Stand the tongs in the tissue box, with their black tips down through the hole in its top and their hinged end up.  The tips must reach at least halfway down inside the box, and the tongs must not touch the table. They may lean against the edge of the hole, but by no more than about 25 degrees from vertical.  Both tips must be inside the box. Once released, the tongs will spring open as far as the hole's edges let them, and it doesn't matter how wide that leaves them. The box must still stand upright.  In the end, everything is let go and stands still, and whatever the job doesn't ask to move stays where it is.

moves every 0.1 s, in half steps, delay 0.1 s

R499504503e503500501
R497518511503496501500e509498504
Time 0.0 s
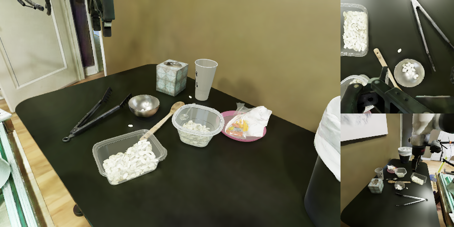C533 R453546407498600492446505584089e390437319

R491540522507490501500e522498511
R485564537512484501500e534496518
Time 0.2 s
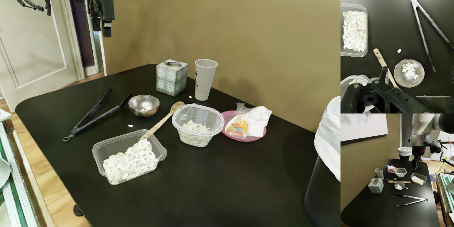C533 R453547408498600493445505583089e391437320

R475588544514476502500e546496528
R468606548517472503500e554498540
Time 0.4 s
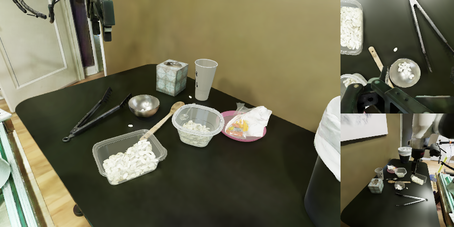C533 R451553411499600496441502581089e393436321

R461620547517470503500e559500549
R454628542518468500500e558504560
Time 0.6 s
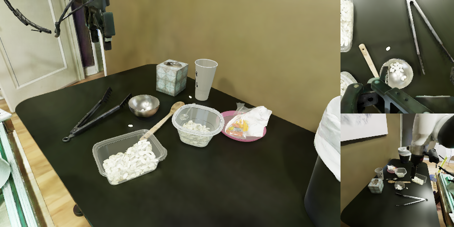C533 R448561415499600500435499576089e397436324

R448632534518466500500e555506568
R447630523518466495500e548510576
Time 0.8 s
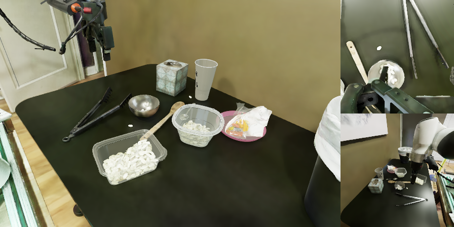C533 R444571418500600505429496570089e401437329

R448624509517466494500e541514580
R453614497515468490500e530518581
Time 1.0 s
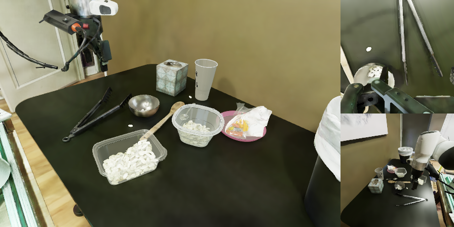C533 R440580419501600509423495564089e404438334

R459602485512468489500e523520580
R467586479511470487500e514522576
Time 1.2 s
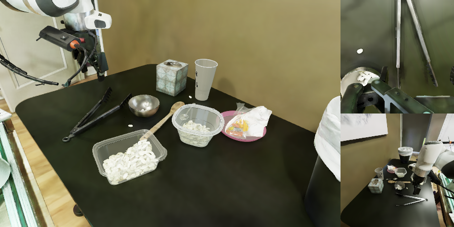C533 R436589418502599512418495557089e406439340

R474572475511474486500e506520569
R481556476508478485500e500520561
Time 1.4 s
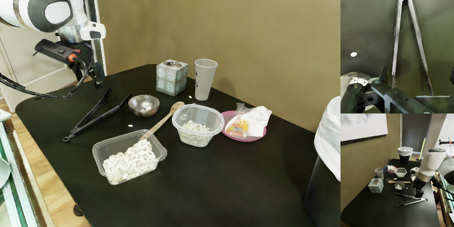C533 R433595416504599515414496551089e407440345

R489540479507482487500e495516547
R497524486504486491500e497512533
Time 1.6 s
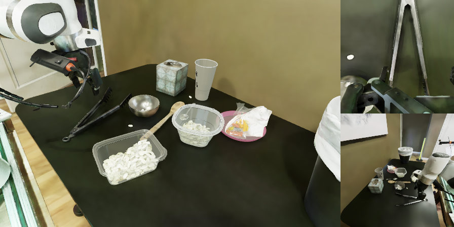C533 R431599414507598517412498547089e407441349

R504512494504490494500e498506519
R506502499503494496500
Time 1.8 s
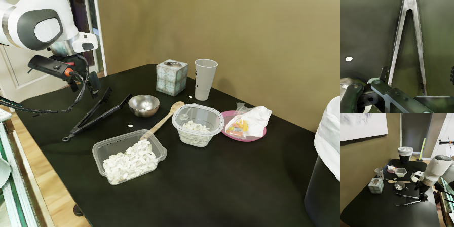C533 R431600413508598517411499545089e407442351

R504498503
R502498504
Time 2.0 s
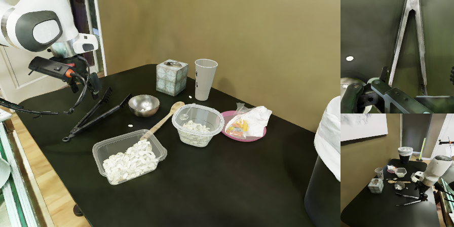C533 R431600413508598517410500544089e407442351

R504498503
R504498503
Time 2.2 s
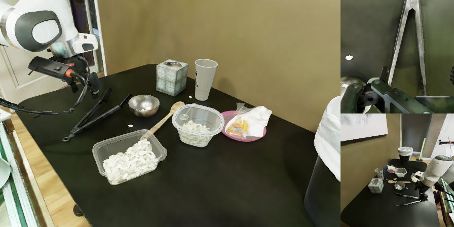C533 R431600413508598518410500543089e407442351

R504500500
hold
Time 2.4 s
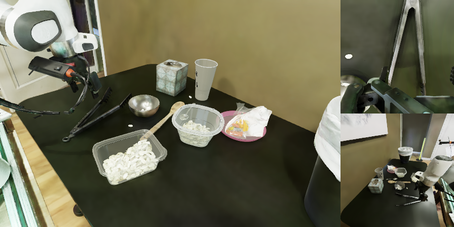C533 R432600413508598518410500543089e407442351

hold
hold
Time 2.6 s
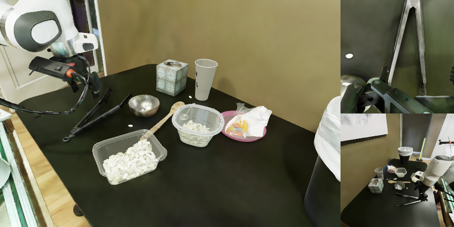C533 R432600413508598519410500543089e407442351

hold
hold
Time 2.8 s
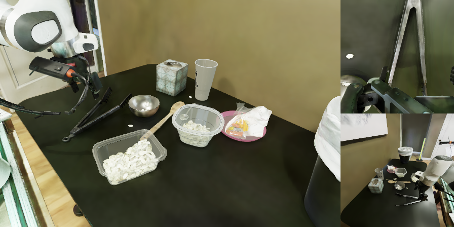C533 R432600413508598518410500543089e407442351

hold
R505528511
R511556521
R517580529
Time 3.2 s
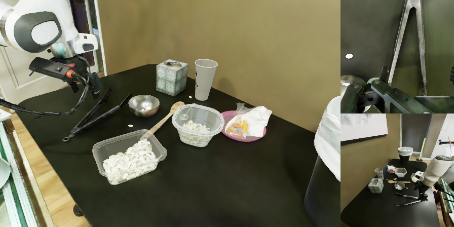C533 R432601413509598519410500543089e408444354

R516572530
R515576533
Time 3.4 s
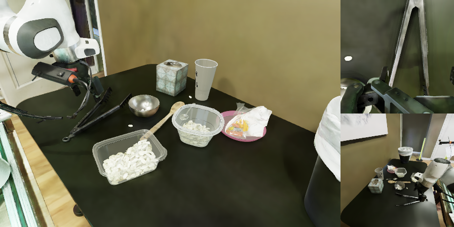C533 R433606414509598519410500544089e411447359

R513570534
R511566535
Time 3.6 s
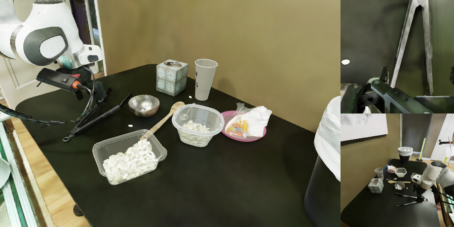C533 R434611415509598518410500544089e413450365

R510558533
R507544528
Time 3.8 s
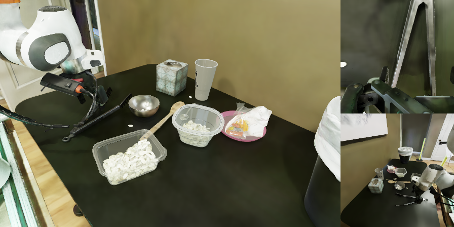C533 R435615417509598518410500543089e415454369

R504536525
R502530521
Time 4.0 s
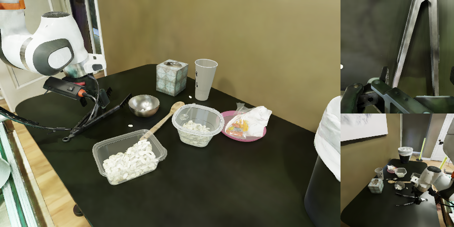C533 R435618417509598518410501543089e416456372

R502526521
R503526519
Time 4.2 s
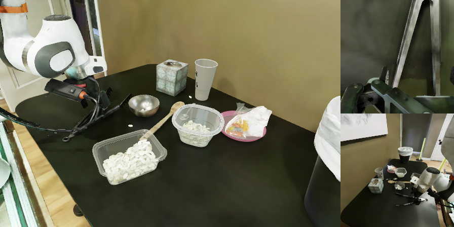C533 R435620418509598518410501543089e417458374

R503524519
R503524519
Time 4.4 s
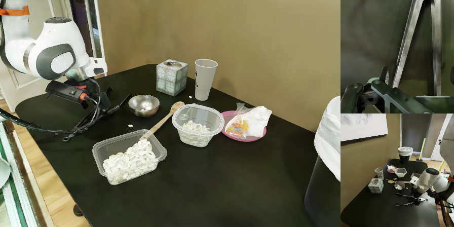C533 R436621418509598518410501543089e417459375

R503524519
R502518517
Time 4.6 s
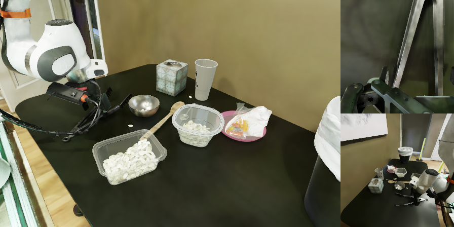C533 R436623419509598518410501543089e418461376

R501512515
R501508515
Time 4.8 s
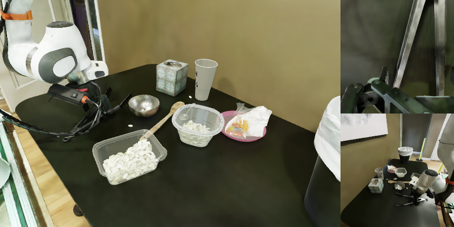C533 R436624419509598518410501543089e418462377

R501504515
R500502513
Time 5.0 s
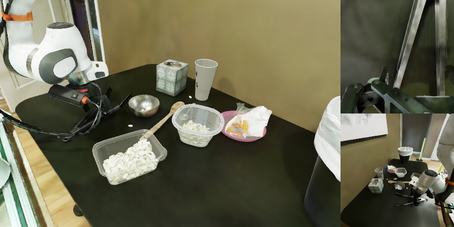C533 R436624419509598518410501543089e419462377

R501502511
R501502506
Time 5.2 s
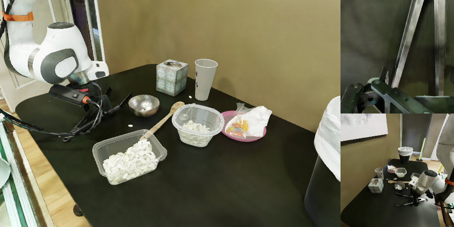C533 R436624420509598519410500543089e419462378

hold
hold
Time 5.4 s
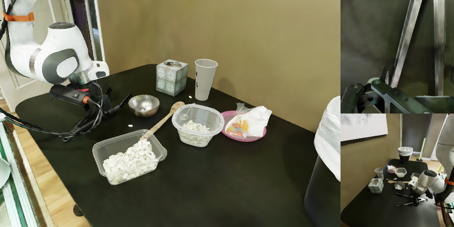C533 R436624421508598519410499543089e419462378

hold
hold
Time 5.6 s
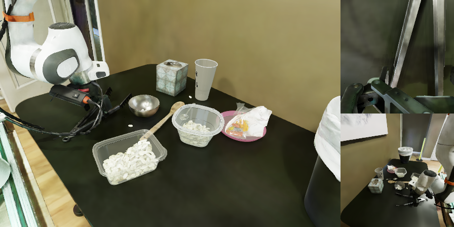C533 R436624421508598519410499543089e419463378

hold
hold
R501500497499500498460
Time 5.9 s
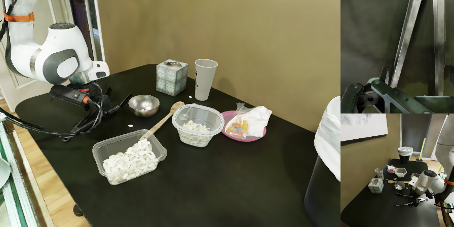C533 R436624421508598519410499543089e419463378

R501500497499500498460
R499500498499500498460
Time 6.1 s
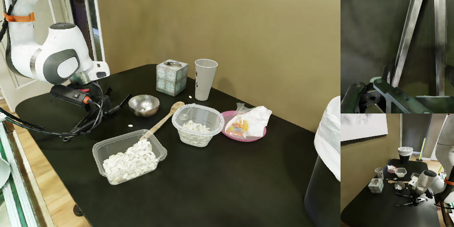C533 R436624421509598519410500543075e419463378

R497500499500500500460
R497500499500500500460
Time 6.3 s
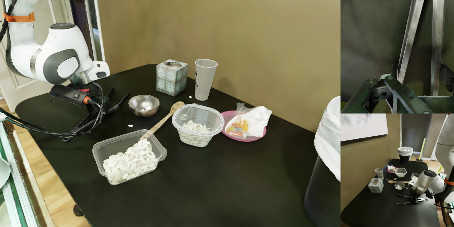C533 R436624421509598519410500543054e419463378

R499500498500500500460
R499500498500500500460
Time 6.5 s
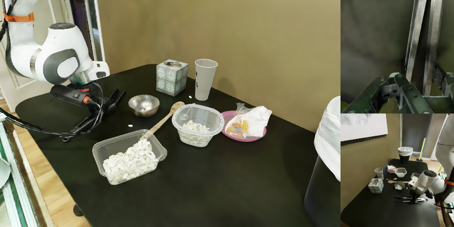C533 R436624421509598519410500543033e419463378

R499500498500500500467
R499500498500500500470
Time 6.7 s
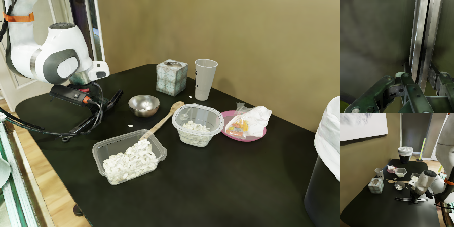C533 R436624421509598519410500543030e419463378

R499500498500500500471
R499500498500500500471
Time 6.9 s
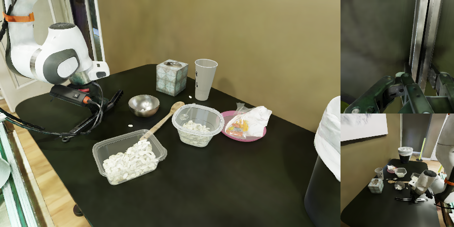C533 R436624421509598519410500543030e419462378

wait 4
R499468498497500499490
R499436498
R499388498487490493490
R501346497480482488490
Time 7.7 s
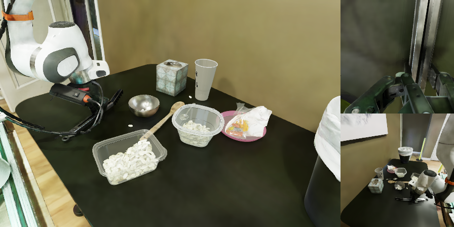C533 R437621421510598517409502542030e415459375

R498326501471474483490
R483358502479478490490e387408372
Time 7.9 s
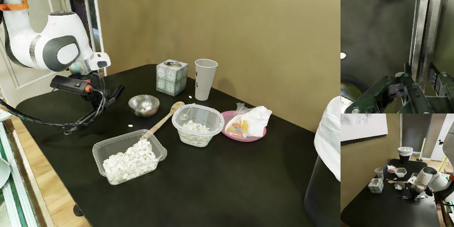C533 R440613421515598512408509538030e406453370

R481360498472472490490e423422367
R491380500467468488490e456440388
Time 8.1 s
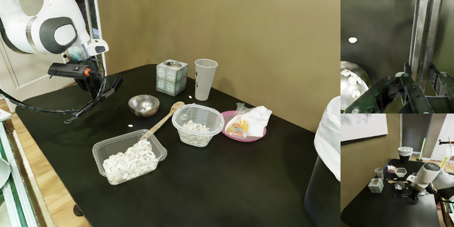C533 R439604422517598508406514532030e398448363

R504392503460466484490e481456411
R517404511459466481490
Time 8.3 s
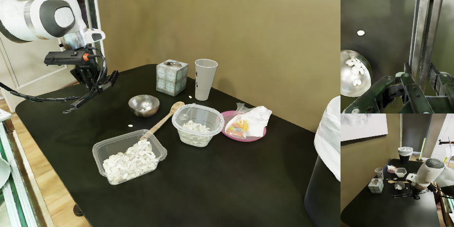C533 R438596422521598500405521521030e395444356

R526416520460466480490
R533424526462466479490
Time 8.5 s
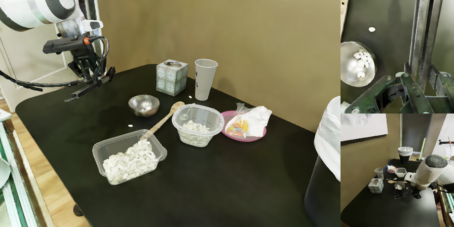C533 R439590422526596492404527511030e394443353

R536428526461466477490
R537428528460464475490
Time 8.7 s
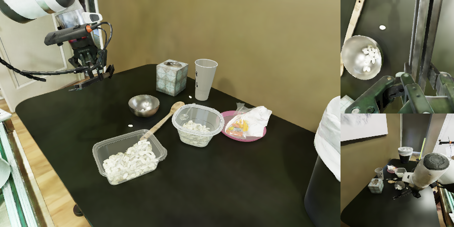C533 R441586424531594486405532501030e394443352

R540428529460462475490
R542428530458462475490
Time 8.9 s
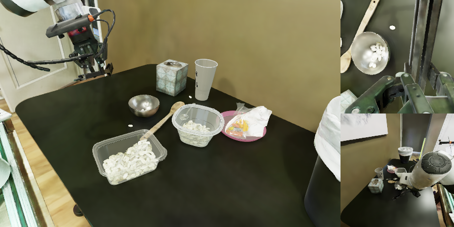C533 R443581425538591480407536489030e392443353

R543430532458462475490
R541430533457462473490
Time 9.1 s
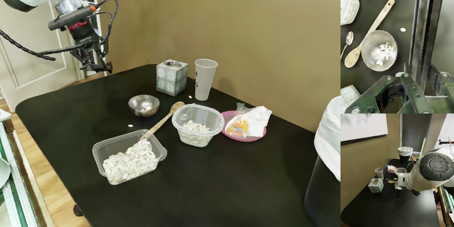C533 R445577427544586476411540478030e390444354

R540430534457462473490
R537430533457462473490
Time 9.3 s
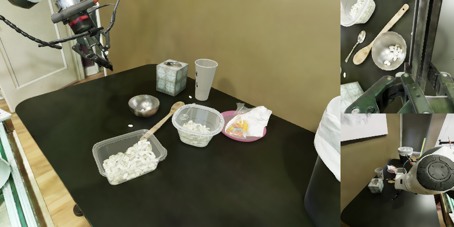C533 R448572428552581472416542466030e387445356

R535428534457462473490
R527446527468472481490
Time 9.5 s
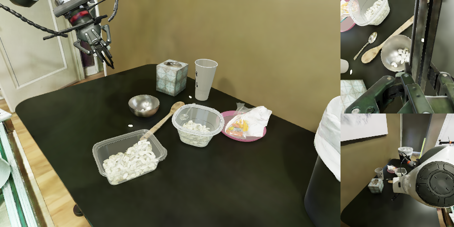C533 R450568430559575470422543454030e385446357

R519464519477482487490
R513476511487490493490
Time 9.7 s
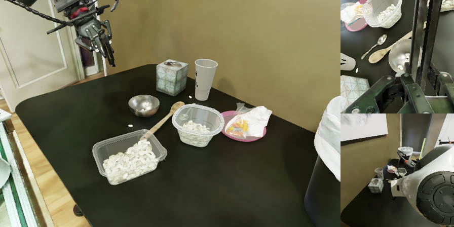C533 R451566431564571469427543448030e383447359

R511482508491494496490
R507484505494496496490
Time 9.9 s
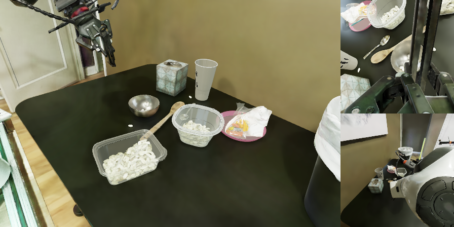C533 R452566432565570469428543446030e382448359

R505484506494498496490
R504486507
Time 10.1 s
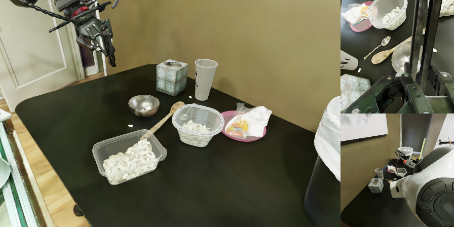C533 R452565432565569469428543445030e382448359

R503492505
R502496504
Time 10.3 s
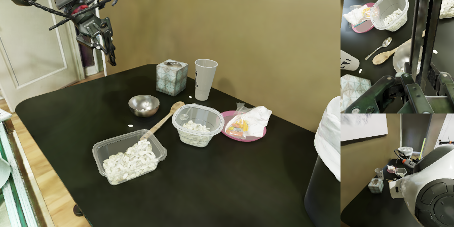C533 R452563432566568468429543444030e382448359

hold
hold
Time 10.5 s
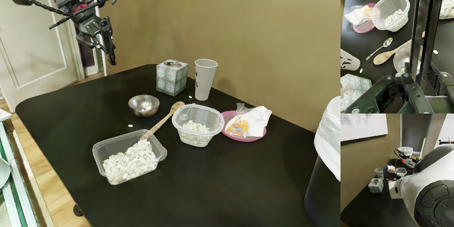C533 R452563433566568468429543444030e382448360

hold
hold
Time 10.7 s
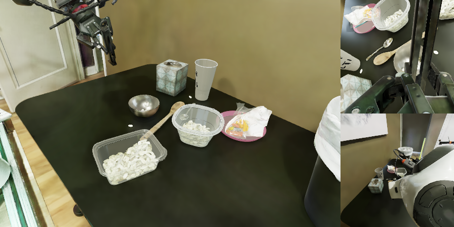C533 R452563432566568468429543444030e382448360

hold
hold
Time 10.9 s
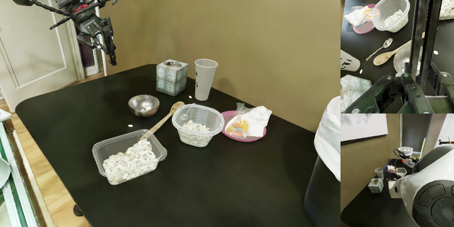C533 R452563432566568468429543444030e382448360

hold
R521490519492492497490
R542480539485484492490
R552476545481482489490
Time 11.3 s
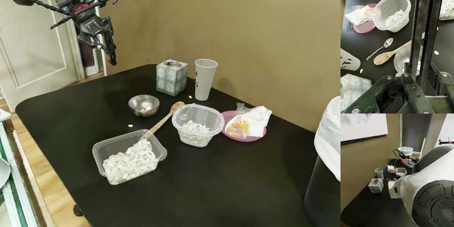C533 R454562434567567468431542441030e382449361

R561472554477480485490
R566472558473478482490
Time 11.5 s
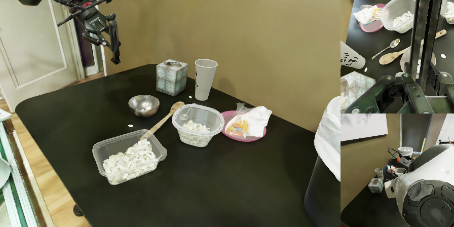C533 R459560437571563468435540436030e381451364

R561474557476480483490
R562472560475480481490
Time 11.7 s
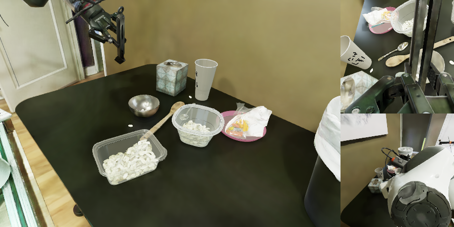C533 R463558441575559469441538429030e380453367

R566470563473478482490
R561472558476480483490
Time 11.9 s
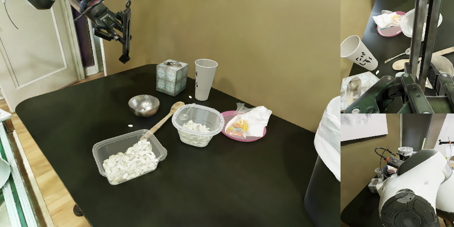C533 R468556445579554470446536424030e379456371

R563470562476478483490
R565468565475478481490
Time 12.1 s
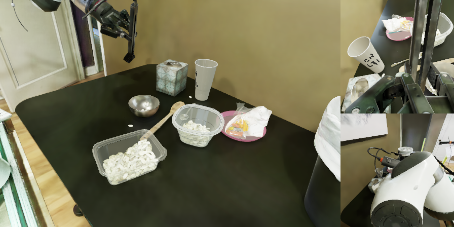C533 R473554449582549470451533419030e378459374

R559472562477478485490
R561472566477478485490
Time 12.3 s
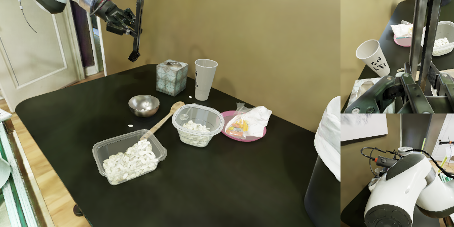C533 R477551453586543472457529414030e378462377

R565472570477476485490
R562476567479476486490
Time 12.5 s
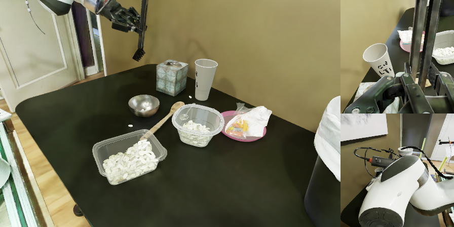C533 R481549456589538473462525411030e378465379

R564476573477474487490
R566474576477472485490
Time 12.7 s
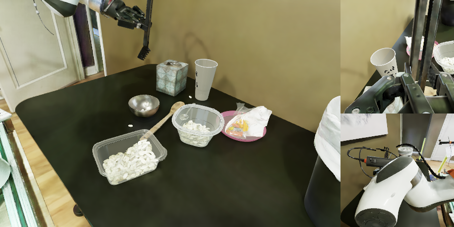C533 R486547460591533476468521407030e379467382

R562476572480474488490
R564474573477474487490
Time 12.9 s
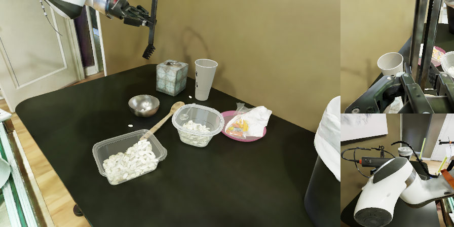C533 R491545465594528479474516405030e380470384

R566470576477474487490
R562472572479474486490
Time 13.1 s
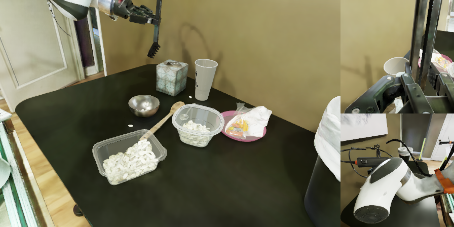C533 R495543468596524483480510403030e381472386

R565474574482476487490
R569476577483478489490e535542534
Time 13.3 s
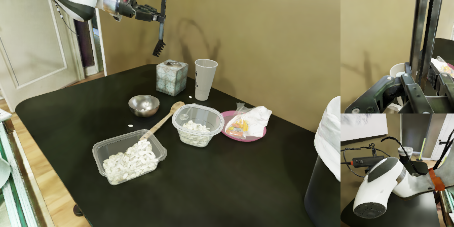C533 R500541472597520487485505401030e383475389

R559480571486482491490e533538530
R559500571493486495490
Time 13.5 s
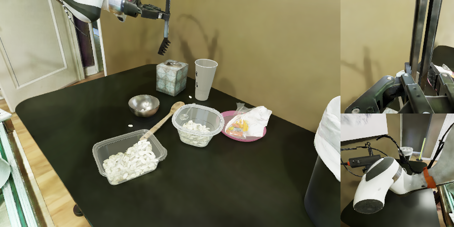C533 R505539476598516489489501401030e385477391

R554518571497490499490
R540542560500492500490
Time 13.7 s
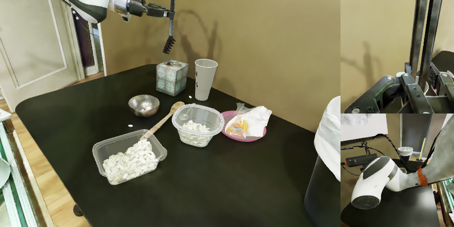C533 R509539479598515490490500400030e388480393

R526560550501494502490
R512576537501494502490
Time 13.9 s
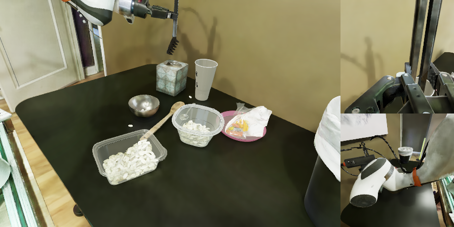C533 R512543482599515491491499400030e391484395

R502586530504494503490
R497594524506496504490
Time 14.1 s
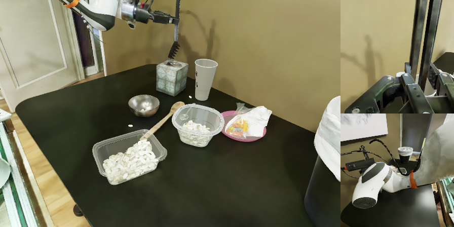C533 R512549483599514491492497400030e392488397

R498600521508496503490
R499596521509498504490
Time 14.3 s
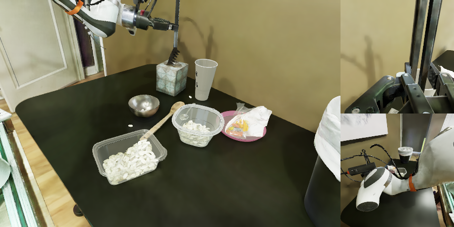C533 R512556483599514492492496400030e392492398

R501574520509498504490
R502562521509498504490
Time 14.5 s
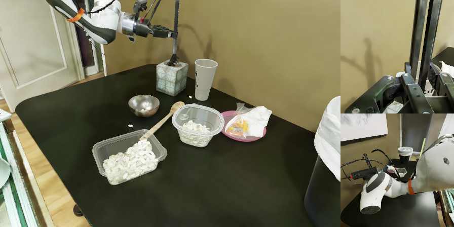C533 R512563483599514492492496400030e392495399

R502550521509498504490
R501546520509498504490
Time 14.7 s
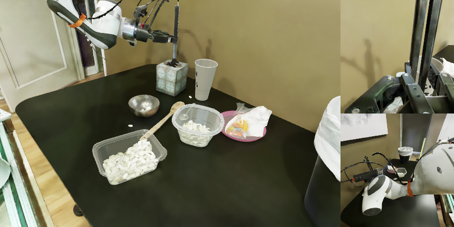C533 R512566483599513492492496400030e393498400

R500542518509498504490
R499536516509498504490
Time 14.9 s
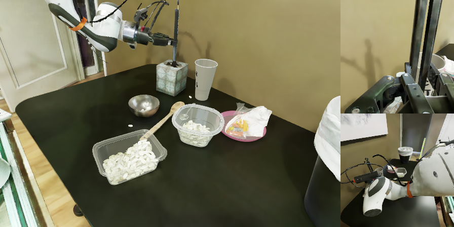C533 R512569484599513492492496400030e393500401

R499532516509498504490
R499528516509498504490
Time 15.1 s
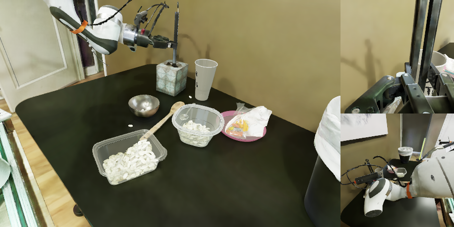C533 R512571484599513492493496400030e394502401

R499526516509498504490
R498526514510498506490
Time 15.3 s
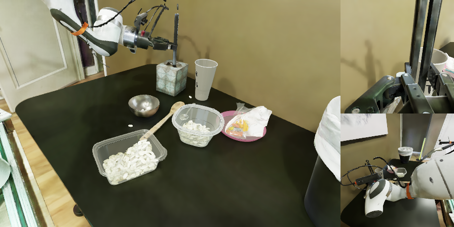C533 R512573484599513492493496400030e394503401

R498524514510498506490
R498518514510498506490
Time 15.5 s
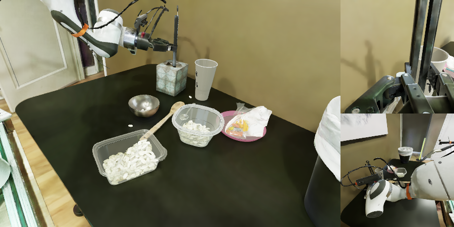C533 R512574484599513492493496400030e394504402

R499514516508498507490
R499510516508498507490
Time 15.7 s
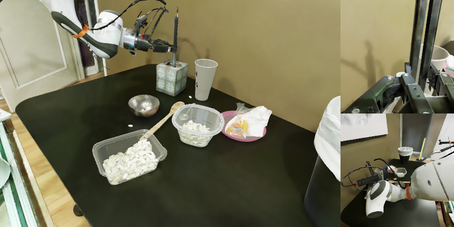C533 R512575484599513492493496400030e394504402

R499508516507498505490
R498508514507498505490
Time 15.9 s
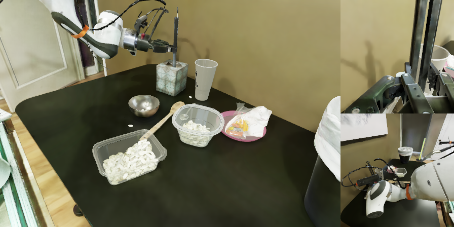C533 R512575484599513492493497400030e394504402

R498508514507498505490
R499506512507498505490
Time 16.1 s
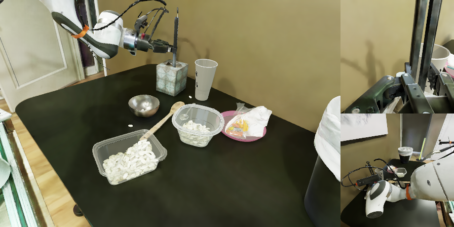C533 R512576484599515493493498400030e394505402

R500502509
R502500504
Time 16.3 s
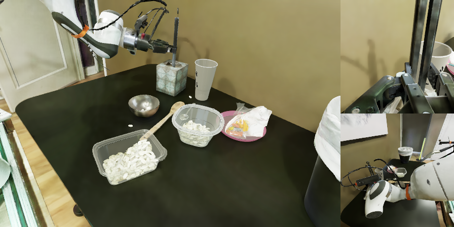C533 R512576485598516493493499400030e395505402

hold
hold
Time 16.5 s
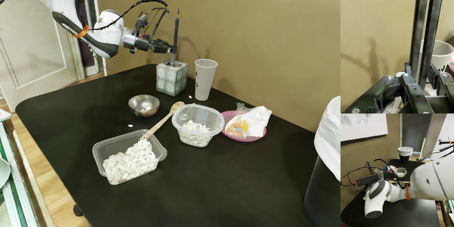C533 R512576486598517494494500400030e395505402

hold
hold
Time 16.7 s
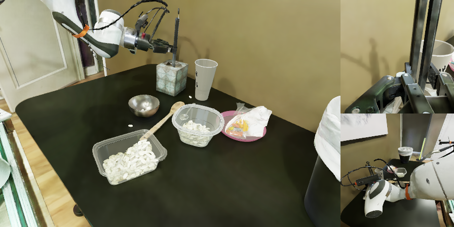C533 R512576486598517494494500400030e395505402

hold
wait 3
R497500499499500498540
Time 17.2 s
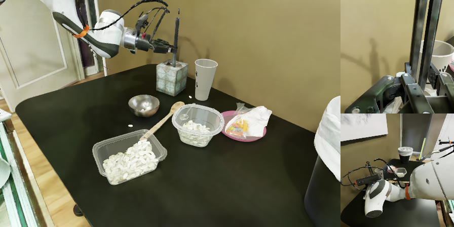C533 R512576486598516494494500400030e395505402

R497500499499500498540
R497500499499502498540
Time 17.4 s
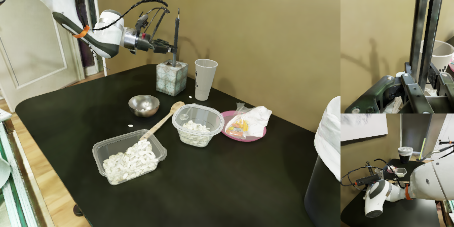C533 R512576486599516494494500400039e395505402

R497502499500502500540
R499502498500502500540
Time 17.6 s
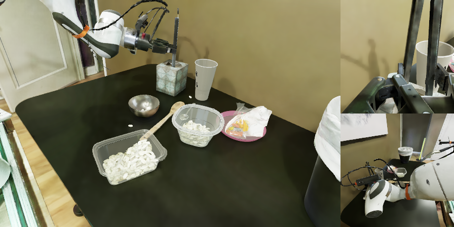C533 R512576486599516494494500400059e394505402

R499502498500502500530
R499500498500502500520
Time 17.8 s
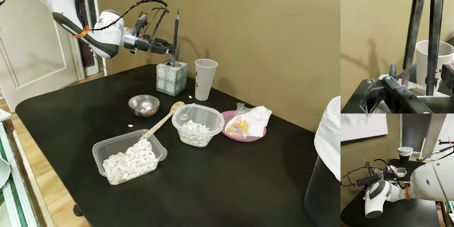C533 R512576486599516494494500400078e394505402

R499500498500502500510
R473480500
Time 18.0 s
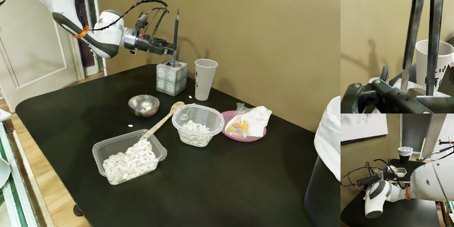C533 R512576486598516494494500400089e394505402

R449458501
R428430503
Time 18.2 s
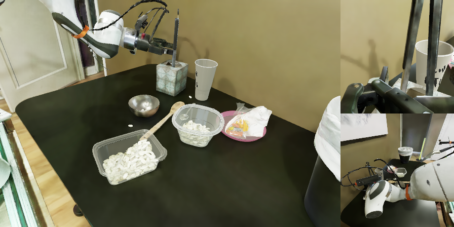C533 R510575486599515494494500400089e393505402

R417410500
R417396491
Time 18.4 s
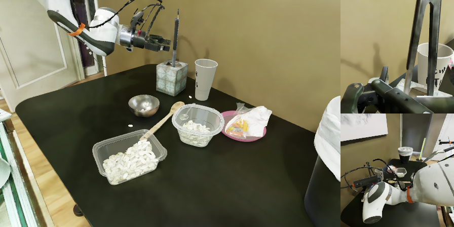C533 R505570489599513495494502400089e390502401

R421392482496502506500
R447424476495502507500
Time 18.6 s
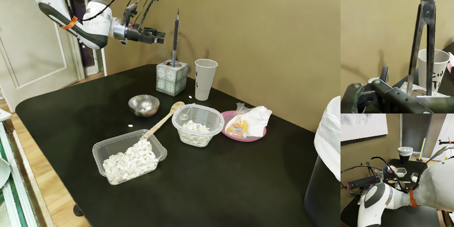C533 R498561490599512495495503400089e386497399

R469458471495502507500
R489488470493502508500
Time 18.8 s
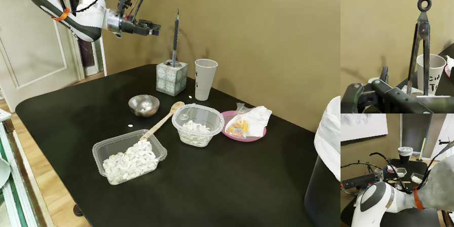C533 R494556490599513495494503400089e384493398

R500500473494502505500
R502502479494502505500
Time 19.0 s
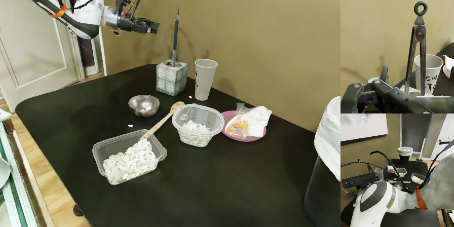C533 R495556489599514494494502400089e383492397

R501500484496500505500
R498498487496500505500
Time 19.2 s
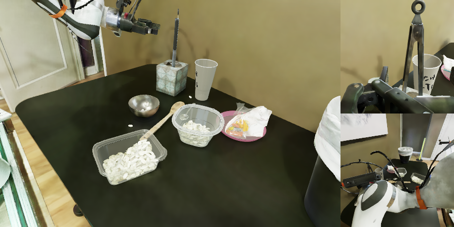C533 R495556488599514493493501400089e383491397

R495498494
R495498498
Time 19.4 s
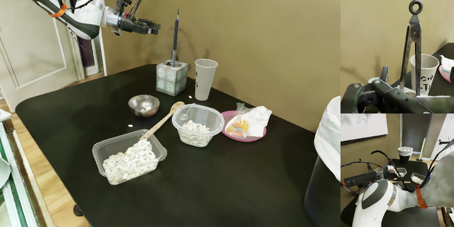C533 R495556486599515493493500400089e383490396

R495500503
R497502504
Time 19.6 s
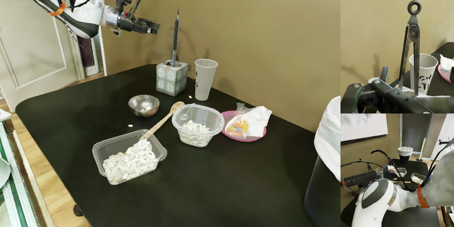C533 R494556486598516493493500400089e383489396

R502502504
R504502503
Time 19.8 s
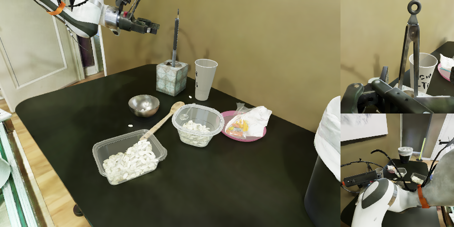C533 R494556486598516493493500400089e383489396

R504502503
R505500504
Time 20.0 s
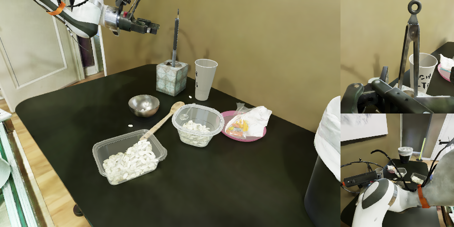C533 R494556486598516493493499400089e383489396

R505500504
R505502504
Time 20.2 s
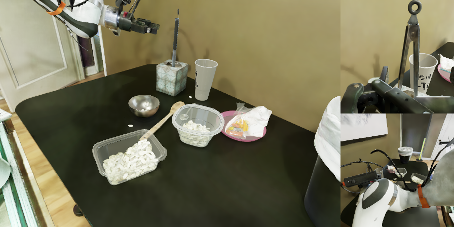C533 R494556486598516493493499400089e383489396

R504502503
R504502503
R502502504
R502502504
R500502504
R500502504
R500500504
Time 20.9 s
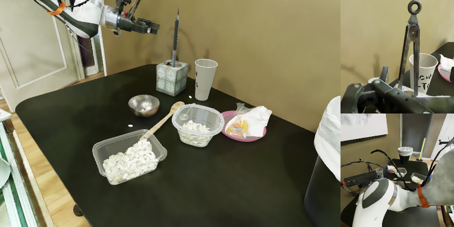C533 R494556486598516493493500400089e383489396

hold
hold
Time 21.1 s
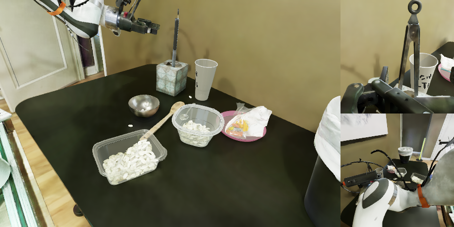C533 R494556486598516493493500400089e383489396

hold
hold
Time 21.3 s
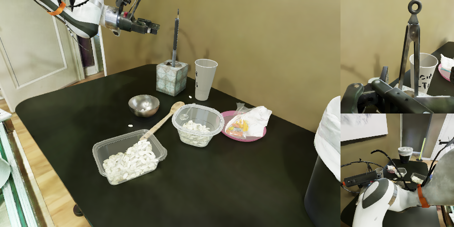C533 R494556486598516493493500400089e383489396

done
